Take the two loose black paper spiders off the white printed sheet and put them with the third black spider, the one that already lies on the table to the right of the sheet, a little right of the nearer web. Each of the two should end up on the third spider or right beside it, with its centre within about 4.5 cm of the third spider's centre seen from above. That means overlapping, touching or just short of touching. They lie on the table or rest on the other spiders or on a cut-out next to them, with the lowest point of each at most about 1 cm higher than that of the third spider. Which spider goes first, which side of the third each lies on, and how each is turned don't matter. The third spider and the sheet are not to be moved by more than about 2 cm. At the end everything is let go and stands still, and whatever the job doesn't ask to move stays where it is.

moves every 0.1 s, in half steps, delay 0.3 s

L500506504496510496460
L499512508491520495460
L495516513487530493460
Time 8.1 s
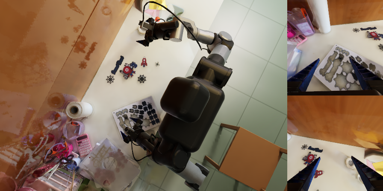C587 R487828361423562515522503598104e601795334 L465852220433558546557501582103e565790154

L496522515485534492469
L494522517485536494481
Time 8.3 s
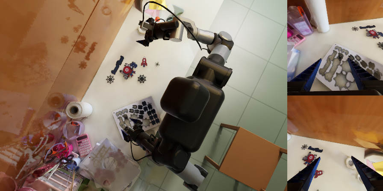C587 R487828361423562515522503598104e601795334 L466853220436560548561502579080e561790151

L494524521485536494493
L494526521485536492500
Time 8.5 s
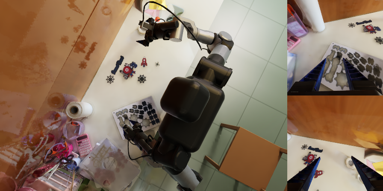C587 R487828361423562515522503598104e601795334 L466856222444565552570503571052e553791145

L494526519485534492500
L495516509491520495500
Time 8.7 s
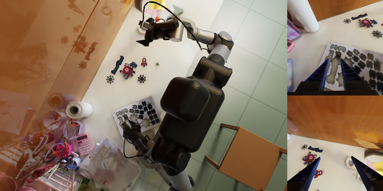C587 R487828361423562515522503598104e601795334 L465858224453569555579504561039e542792140

L497514508492518497500
L501520508489522495500
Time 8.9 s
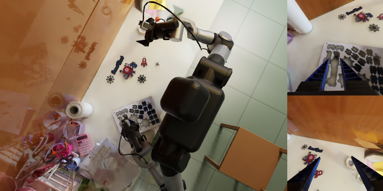C587 R487828361423562515522503598104e601795334 L465861226463573557586504550039e531792137

L497518508491522495500
L496512504496512496500
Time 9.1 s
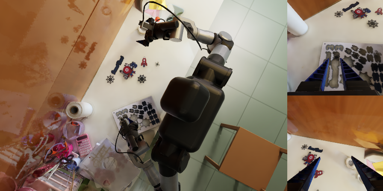C587 R487828361423562515522503598104e601795334 L465862227468576557590504544039e523791136

L498510502494512497500
L502512502491516495500
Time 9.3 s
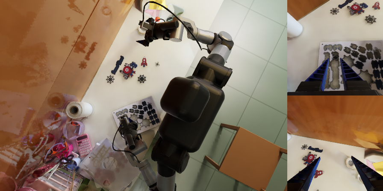C587 R487828361423562515522503598104e601795334 L465864228475578557593504536039e517791136

L498510500492516497500
L498512500494516497500
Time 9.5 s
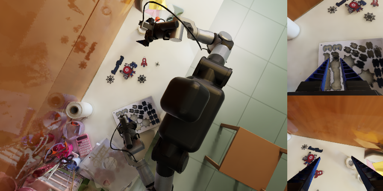C587 R487828361423562515522503598104e601795334 L465865229478579557595503532039e513790136

L500512500493518495500
L500512498491520495500
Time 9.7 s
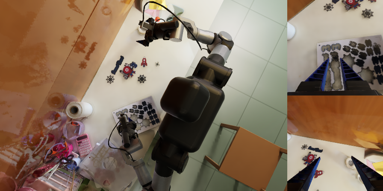C587 R487828361423562515522503598104e601795334 L465866229483581556597502526039e508790137

L498508498494512497500
L498502498
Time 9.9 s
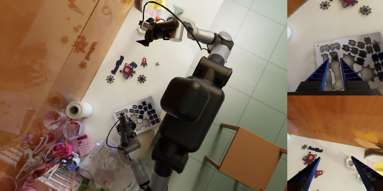C587 R487828361423562515522503598104e601795334 L465867229488583555598501520039e504789138

hold
hold
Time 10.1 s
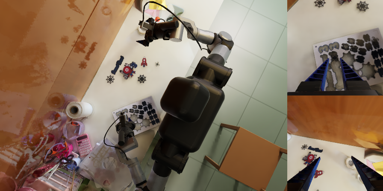C587 R487828361423562515522503598104e601795334 L465868229493584553599500514039e501788138

hold
hold
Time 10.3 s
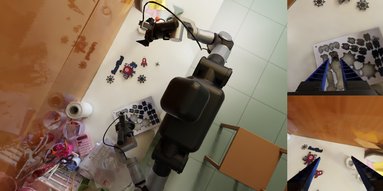C587 R487828361423562515522503598104e601795334 L465868229493585553599500513039e500788139

L500510500
L500520500
L500524502
L498520502
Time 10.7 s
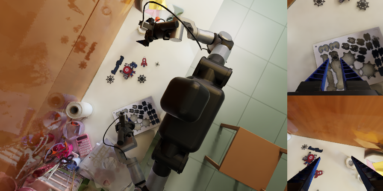C587 R487828361423562515522503598104e601795334 L465869229493585553599500513039e500788139

L498516500
L498512500
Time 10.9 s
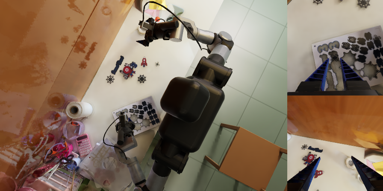C587 R487828361423562515522503598104e601795334 L465871229494585552599500513039e500789139

L500506500500500502471
L500504500500500502471
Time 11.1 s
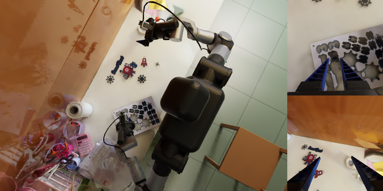C587 R487828361423562515522503598104e601795334 L465873229494585552599500513039e500790140

L502504498498500500481
L502504498498500500481
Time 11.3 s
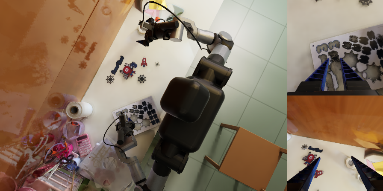C587 R487828361423562515522503598104e601795334 L465873229493585553599500513034e500790140

L502504498500500500481
L502488498
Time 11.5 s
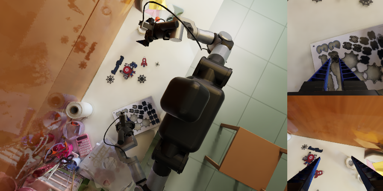C587 R487828361423562515522503598104e601795334 L464873229493585553599501513030e501791140

L502472498
L498474502
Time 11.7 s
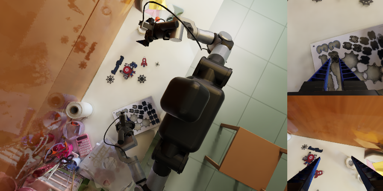C587 R487828361423562515522503598104e601795334 L464873229492585553599501513030e501791140

L498490502
hold
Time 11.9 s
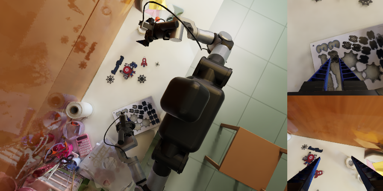C587 R487828361423562515522503598104e601795334 L465872229493585552599500513030e501790140

hold
hold
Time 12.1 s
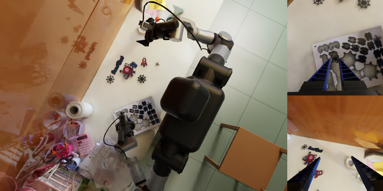C587 R487828361423562515522503598104e601795334 L465870229493585553599500513030e500789139

hold
L512490519502504500490
L524484538504506500490
L534484557506508499490
L539490562506508499490
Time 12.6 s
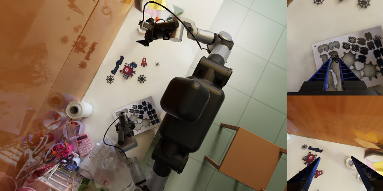C587 R487828361423562515522503598104e601795334 L465870229493585553599500513030e500789139

L536492556506508499490
L536492556506508499490
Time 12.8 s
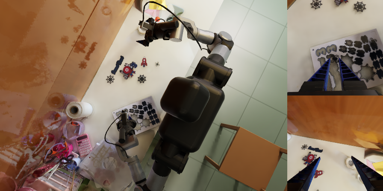C587 R487828361423562515522503598104e601795334 L468868233494584554599500510030e500791141

L539494560506506499490
L543494564506506499490
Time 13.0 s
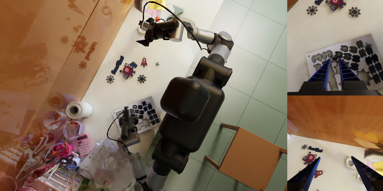C587 R487828361423562515522503598104e601795334 L472867239496583556600500508030e500794144

L529496543504506500490
L527496545504506500490
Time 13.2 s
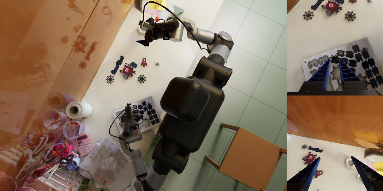C587 R487828361423562515522503598104e601795334 L475867245497582557600500505030e501797146

L534498555504506500490
L543498564506506499490
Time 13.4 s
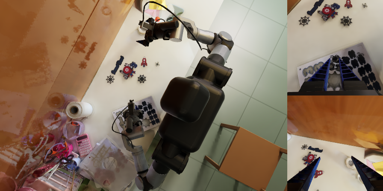C587 R487828361423562515522503598104e601795334 L479866250499581559600499503030e501801150

L529500541
L529500541502506498490
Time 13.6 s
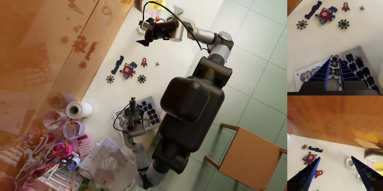C587 R487828361423562515522503598104e601795334 L482866255500580560600500501030e502803153

L534500553504506500490
L541500564506506499490
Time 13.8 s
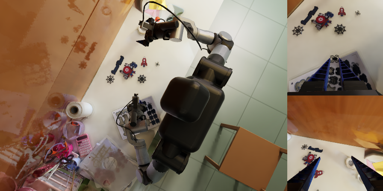C587 R487828361423562515522503598104e601795334 L486866261501579561600500499030e502806157

L531502541
L527502541502506500490
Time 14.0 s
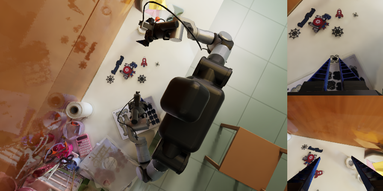C587 R487828361423562515522503598104e601795334 L488866265502578562600499497030e503809160

L534504553504506500490
L541502562504508500490
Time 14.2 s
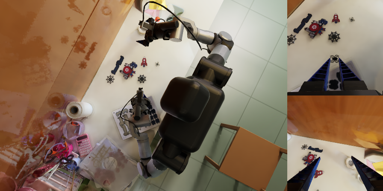C587 R487828361423562515522503598104e601795334 L492866271504577563600499496030e504811165

L527502541
L527502541504504500490
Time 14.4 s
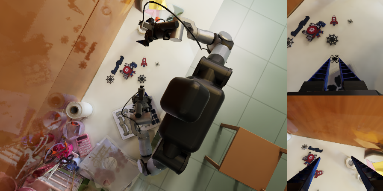C587 R487828361423562515522503598104e601795334 L495866276505577564600499494030e505813169

L536506552504506500490
L543504562504508500490
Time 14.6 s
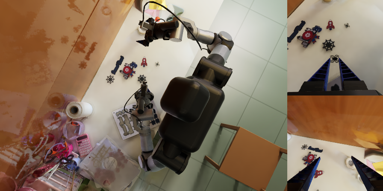C587 R487828361423562515522503598104e601795334 L499866281506576565600499491030e506815173

L527502541504506500490
L527506541504504500490
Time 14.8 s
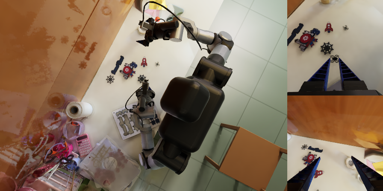C587 R487828361423562515522503598104e601795334 L502866286507575566599499490030e506816177

L534510553504506500490
L545506564504508500490e485500552
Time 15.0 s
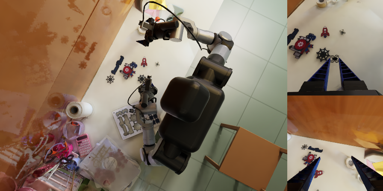C587 R487828361423562515522503598104e601795334 L505867291509574567599499487030e508817182

L526506539e474496535
L526508539504506502490
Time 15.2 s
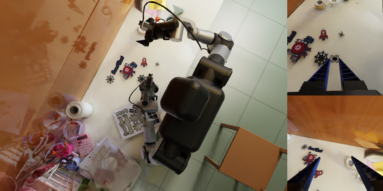C587 R487828361423562515522503598104e601795334 L508867296510573568599499486030e508817185

L529514545504506500490
L531512547504508500490
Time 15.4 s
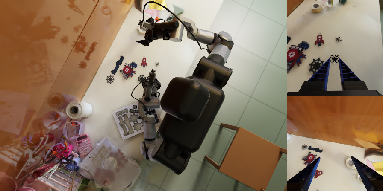C587 R487828361423562515522503598104e601795334 L512868301512572568599499484030e507818190

L522510534e479492530
L517512524502504500490e472490523
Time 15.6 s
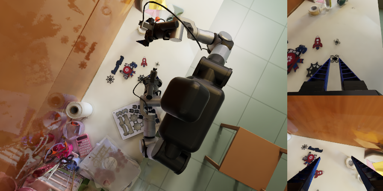C587 R487828361423562515522503598104e601795334 L515869305513571569598499482030e506817193

L512514519502506502490
L512514517502504502490
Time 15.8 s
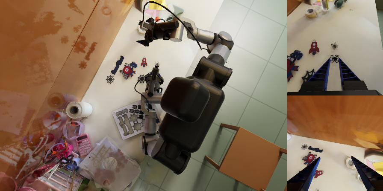C587 R487828361423562515522503598104e601795334 L517870310515570570598499480030e506817197

L512508515502504500490
L509508511502504500490e475490515
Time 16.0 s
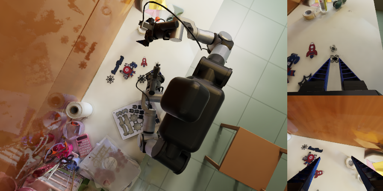C587 R487828361423562515522503598104e601795334 L519871312516569570598499479030e504816199

L505506512e469488513
L503506506
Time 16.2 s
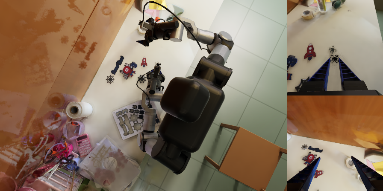C587 R487828361423562515522503598104e601795334 L520872314517569571597500477030e503816200

L502506504502504500490
L504508504
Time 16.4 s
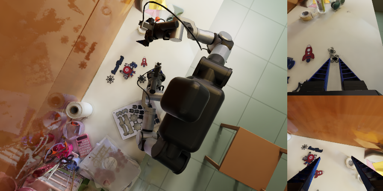C587 R487828361423562515522503598104e601795334 L521873315518568571597499477030e501815202

L500512502502504502490
L502510504e479490506
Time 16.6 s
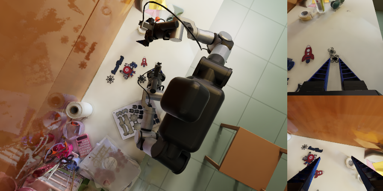C587 R487828361423562515522503598104e601795334 L521873316518568571597500476030e500815203

L500506502500502500514e479490506
L498502500500502502512
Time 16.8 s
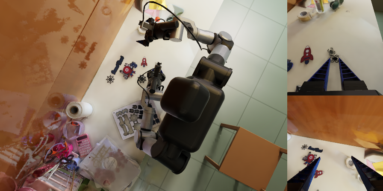C587 R487828361423562515522503598104e601795334 L521874316519567571597500474030e499814203

L500502500500500502509
hold
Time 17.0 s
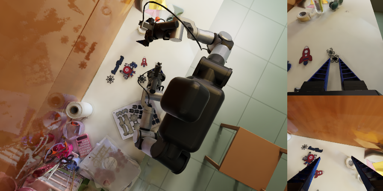C587 R487828361423562515522503598104e601795334 L522875316520567572597500474031e498814203

hold
hold
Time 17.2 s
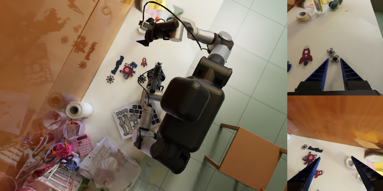C587 R487828361423562515522503598104e601795334 L521875316520567572596500473041e497813204

hold
hold
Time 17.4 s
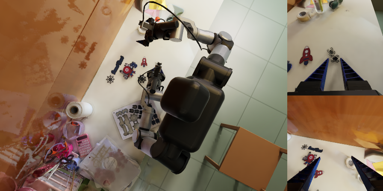C587 R487828361423562515522503598104e601795334 L521875316519567572596501473041e497813204

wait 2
L499490494498500500500
L497478490494500503500
L489468471492498505500
L485462453492498505500
L483472439494498505500e469492455
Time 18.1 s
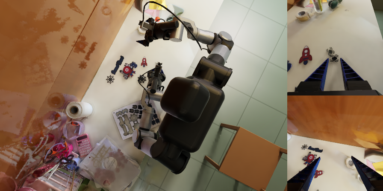C587 R487828361423562515522503598104e601795334 L522874315519568570596500473041e497813203

L483476437496500504500e469490451
L485482433494502505500
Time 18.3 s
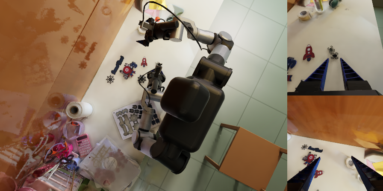C587 R487828361423562515522503598104e601795334 L521871311517571568597501474041e495813201

L494486462
L490490461498498502500
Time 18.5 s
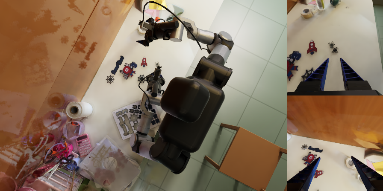C587 R487828361423562515522503598104e601795334 L519868305516573567597502475041e493812196

L484492441496498502500
L480492430494498503500
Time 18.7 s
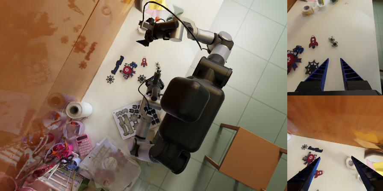C587 R487828361423562515522503598104e601795334 L517867299515574565597503474041e491811191

L489490455
L489494455496500502500
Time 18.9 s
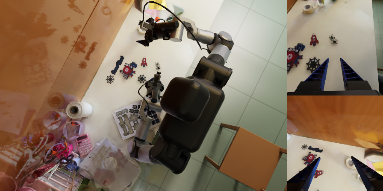C587 R487828361423562515522503598104e601795334 L516866294514575565597504475041e490811188

L483496439494500505500
L480498430494498505500
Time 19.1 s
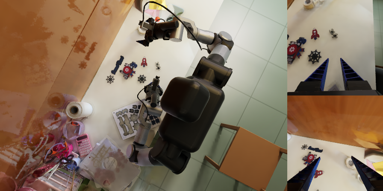C587 R487828361423562515522503598104e601795334 L515866288513577563597504475041e489810182

L489496455
L489498455496500502500
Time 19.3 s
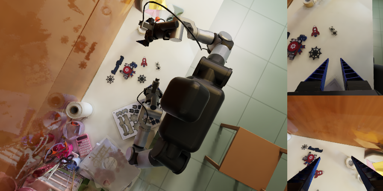C587 R487828361423562515522503598104e601795334 L513866283512578562597504475041e488808178

L484500441496500502500
L481504434494500503500e508476439
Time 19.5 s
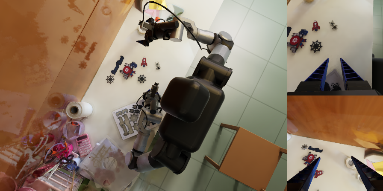C587 R487828361423562515522503598104e601795334 L512866276511579560597505476041e487806173

L489500453e509484457
L490502463496498502500
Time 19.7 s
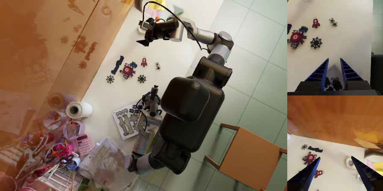C587 R487828361423562515522503598104e601795334 L511866271510580559597506476041e487805168

L490504465
L490504467496498502500
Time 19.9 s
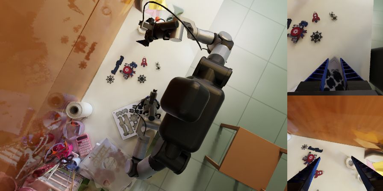C587 R487828361423562515522503598104e601795334 L509866265509581557597506475041e487802163

L491502475
L494502481498500502500
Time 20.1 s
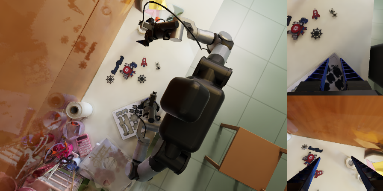C587 R487828361423562515522503598104e601795334 L508867261509582557597506476041e488801160

L495502488
L497502492
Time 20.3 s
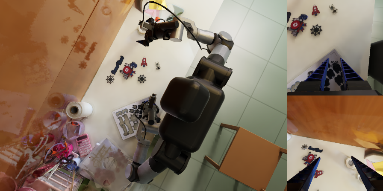C587 R487828361423562515522503598104e601795334 L507867258508583555597507476041e488799157

L497504490498500502500
L497506488
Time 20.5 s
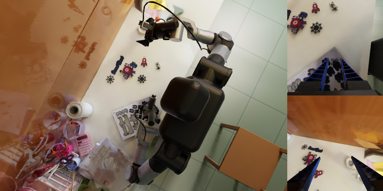C587 R487828361423562515522503598104e601795334 L507868256507583555597507477041e488798156

L499506490
L497506492
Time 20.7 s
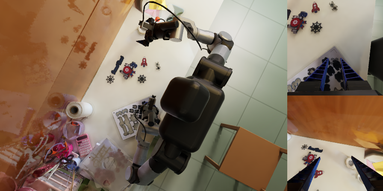C587 R487828361423562515522503598104e601795334 L506868255507584555597508477041e488798155

L497506490498500500500
L497504492
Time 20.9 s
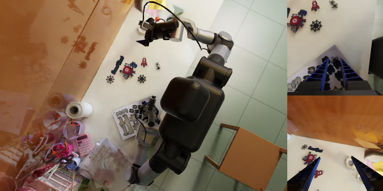C587 R487828361423562515522503598104e601795334 L506869254506584554597508477041e489798155

L500502496
hold
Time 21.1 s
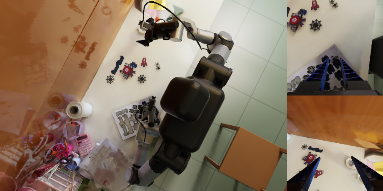C587 R487828361423562515522503598104e601795334 L506869253506584554597508477041e489797154

hold
hold
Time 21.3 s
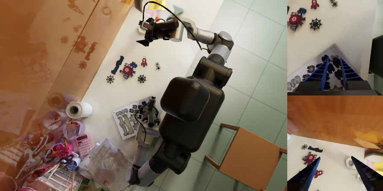C587 R487828361423562515522503598104e601795334 L506869253506584554597508477041e489797154

L498510496498500500495
L493520495498500500495
L496522496
L498520498
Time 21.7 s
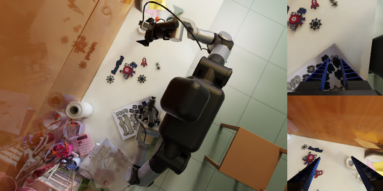C587 R487828361423562515522503598104e601795334 L506870253506584553597508477040e489797154

L500514500
L500510500
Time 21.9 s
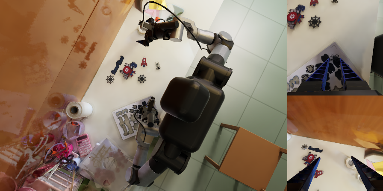C587 R487828361423562515522503598104e601795334 L505872252506585553597508477036e489797154

L500506502500500500473
L500504498500500500473
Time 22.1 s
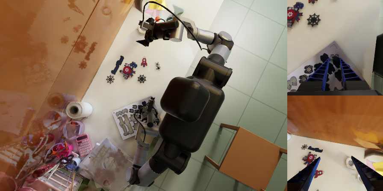C587 R487828361423562515522503598104e601795334 L505874252506585553597507477036e489797154

L498504496498500500481
L498504496498500500481
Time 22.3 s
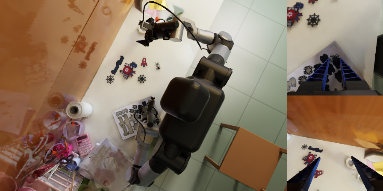C587 R487828361423562515522503598104e601795334 L505874252506584553597507477033e489798154

L498504496498500500481
L498488496
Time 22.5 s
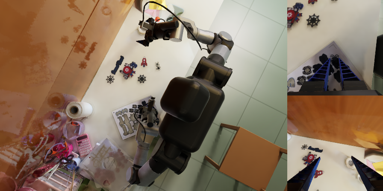C587 R487828361423562515522503598104e601795334 L505874252507584553597507477030e489798154

L498472496
L498474502
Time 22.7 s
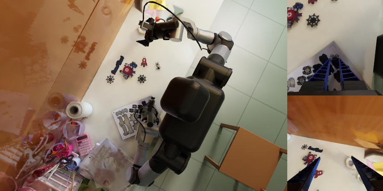C587 R487828361423562515522503598104e601795334 L505874252507584553597507477030e489798154

L501486508
L500494504
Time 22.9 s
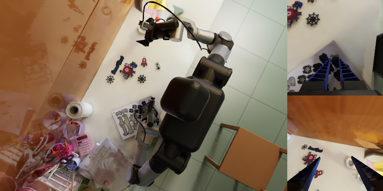C587 R487828361423562515522503598104e601795334 L505873251507585552597507476030e489797154

L500494504
L500494504
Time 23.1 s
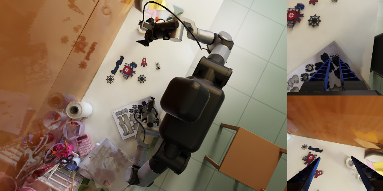C587 R487828361423562515522503598104e601795334 L505872251506585552597507476030e488797154

L500496504
L500498504
hold
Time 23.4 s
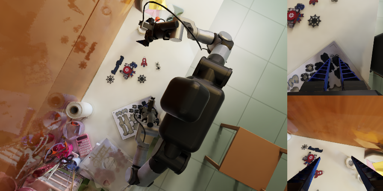C587 R487828361423562515522503598104e601795334 L505871251506585552597507476030e488797154

hold
L502490520
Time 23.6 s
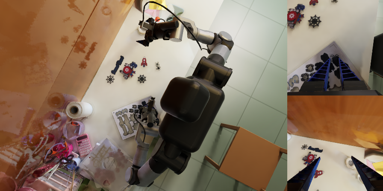C587 R487828361423562515522503598104e601795334 L505871251506585552597507476030e488797154

L504482538502500498490
L506480558
L505488566504502498490
L504492554
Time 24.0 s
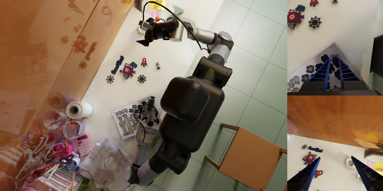C587 R487828361423562515522503598104e601795334 L505870254507585552597507477030e488798156

L501498550
L507498564502500498490
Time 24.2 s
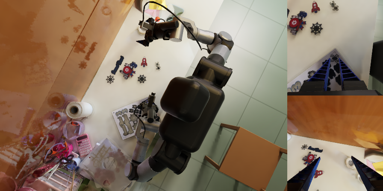C587 R487828361423562515522503598104e601795334 L506868260508584553597506476030e487801161

L507496566
L505500564
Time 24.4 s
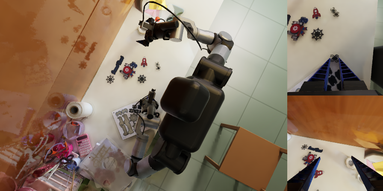C587 R487828361423562515522503598104e601795334 L507867266509584554597506476030e486803167

L505500568502502498490
L507502566
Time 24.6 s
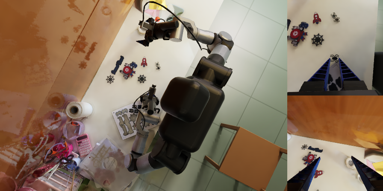C587 R487828361423562515522503598104e601795334 L508867273510583555597505476030e486806173

L503504564e515516561
L505504568502500498490e519514562
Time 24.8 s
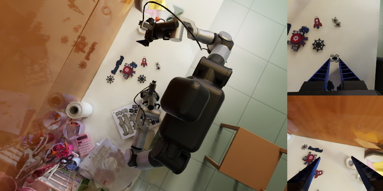C587 R487828361423562515522503598104e601795334 L509866280510583555597504476030e486808180

L503506564
L503508566
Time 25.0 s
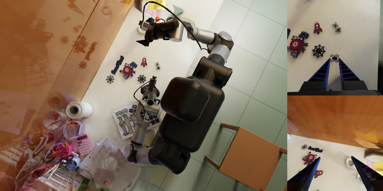C587 R487828361423562515522503598104e601795334 L509866287511582556597504475030e487809186

L507510570502502498490
L505510564
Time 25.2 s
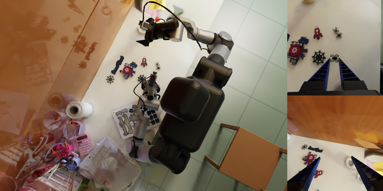C587 R487828361423562515522503598104e601795334 L510867294512582556597503475030e489810192

L502514556
L504514554502500500490
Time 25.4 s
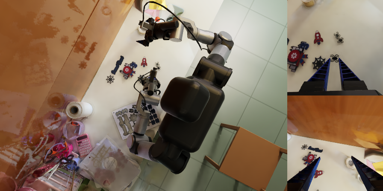C587 R487828361423562515522503598104e601795334 L511867301513581557597503475030e489810199

L503516544e491482543
L501514530500500498490e482480534
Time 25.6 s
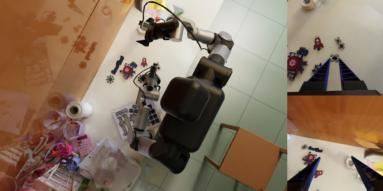C587 R487828361423562515522503598104e601795334 L511868307513581557597502474030e490810205

L500514522
L502516518
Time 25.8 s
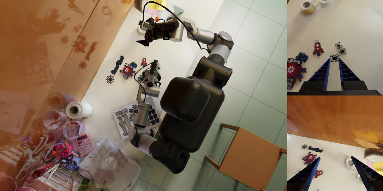C587 R487828361423562515522503598104e601795334 L512869313514580558597502475030e491809210

L502516516500502500490
L501512512e488486515
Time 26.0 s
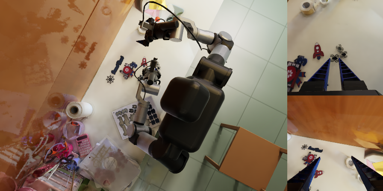C587 R487828361423562515522503598104e601795334 L512871316514580558597501474030e490807213

L501512508e483484514
L499510506500502500490
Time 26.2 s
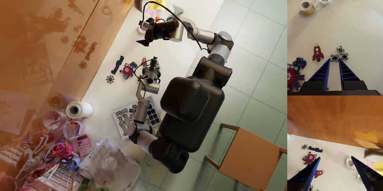C587 R487828361423562515522503598104e601795334 L512872318515580558597501474030e490807215

L498508502
L500508502
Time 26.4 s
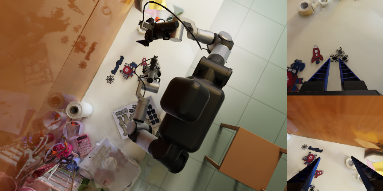C587 R487828361423562515522503598104e601795334 L513873319515580559596501474030e489806216

L502510504
L502512502502500500490e489490507
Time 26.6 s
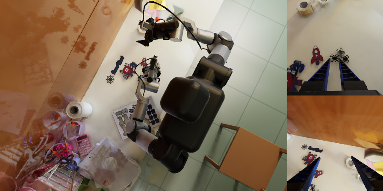C587 R487828361423562515522503598104e601795334 L513874319516580558596501473030e488805217

L500510500e483486506
L496506496500502502514
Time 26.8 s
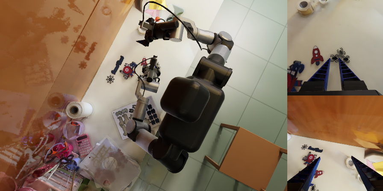C587 R487828361423562515522503598104e601795334 L512874320516579559596500473030e488805217

L498502498500500500512
L498502498498500500509
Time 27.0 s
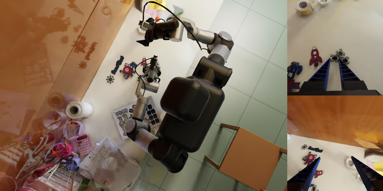C587 R487828361423562515522503598104e601795334 L513875320516579559596500474030e487804218

hold
hold
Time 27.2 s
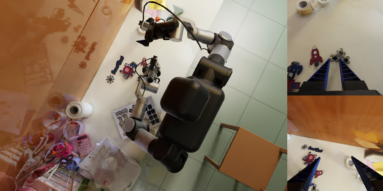C587 R487828361423562515522503598104e601795334 L513875320516579559596500473036e486803218

hold
hold
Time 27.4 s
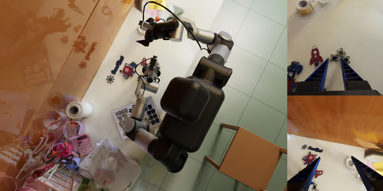C587 R487828361423562515522503598104e601795334 L513875320516579559596500474040e486803218

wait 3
L502486498
L500472496
L495450492502500500519
L492438485502500500519
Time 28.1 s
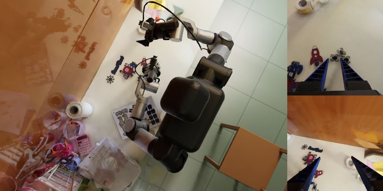C587 R487828361423562515522503598104e601795334 L513875320516579559596500473040e486803218

L494438485502500500510
L497446486e467478489
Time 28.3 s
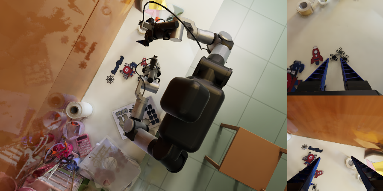C587 R487828361423562515522503598104e601795334 L513872319516580558596500473045e485802218

L497468492e477482494
L498490498
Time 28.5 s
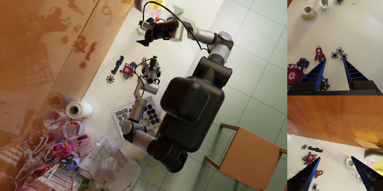C587 R487828361423562515522503598104e601795334 L512866317516580558596500473059e482801216

hold
hold
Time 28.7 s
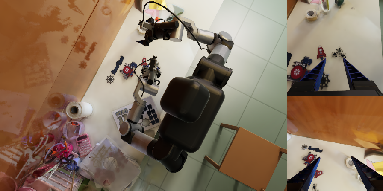C587 R487828361423562515522503598104e601795334 L512861316516579559596500474059e479799215

hold
hold
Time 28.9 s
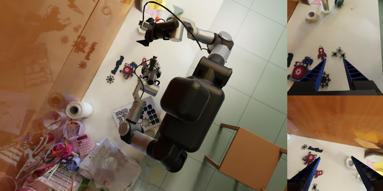C587 R487828361423562515522503598104e601795334 L511861316516579559596500473059e479798215

hold
hold
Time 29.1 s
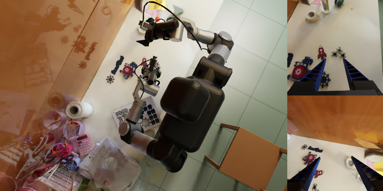C587 R487828361423562515522503598104e601795334 L511861316516579559596500473059e479798215

hold
hold
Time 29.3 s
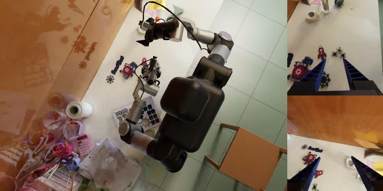C587 R487828361423562515522503598104e601795334 L511861316516579559596500473059e479798215

hold
hold
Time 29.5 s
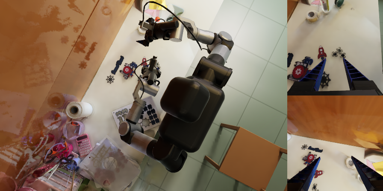C587 R487828361423562515522503598104e601795334 L511861316516579559596500473059e478798215

hold
hold
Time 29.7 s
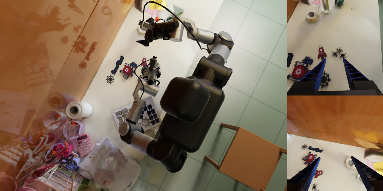C587 R487828361423562515522503598104e601795334 L511861316516579559596500473059e478798215

hold
hold
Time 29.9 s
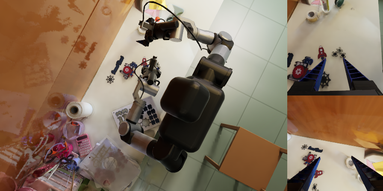C587 R487828361423562515522503598104e601795334 L511861316516579559596500473059e478798215

done
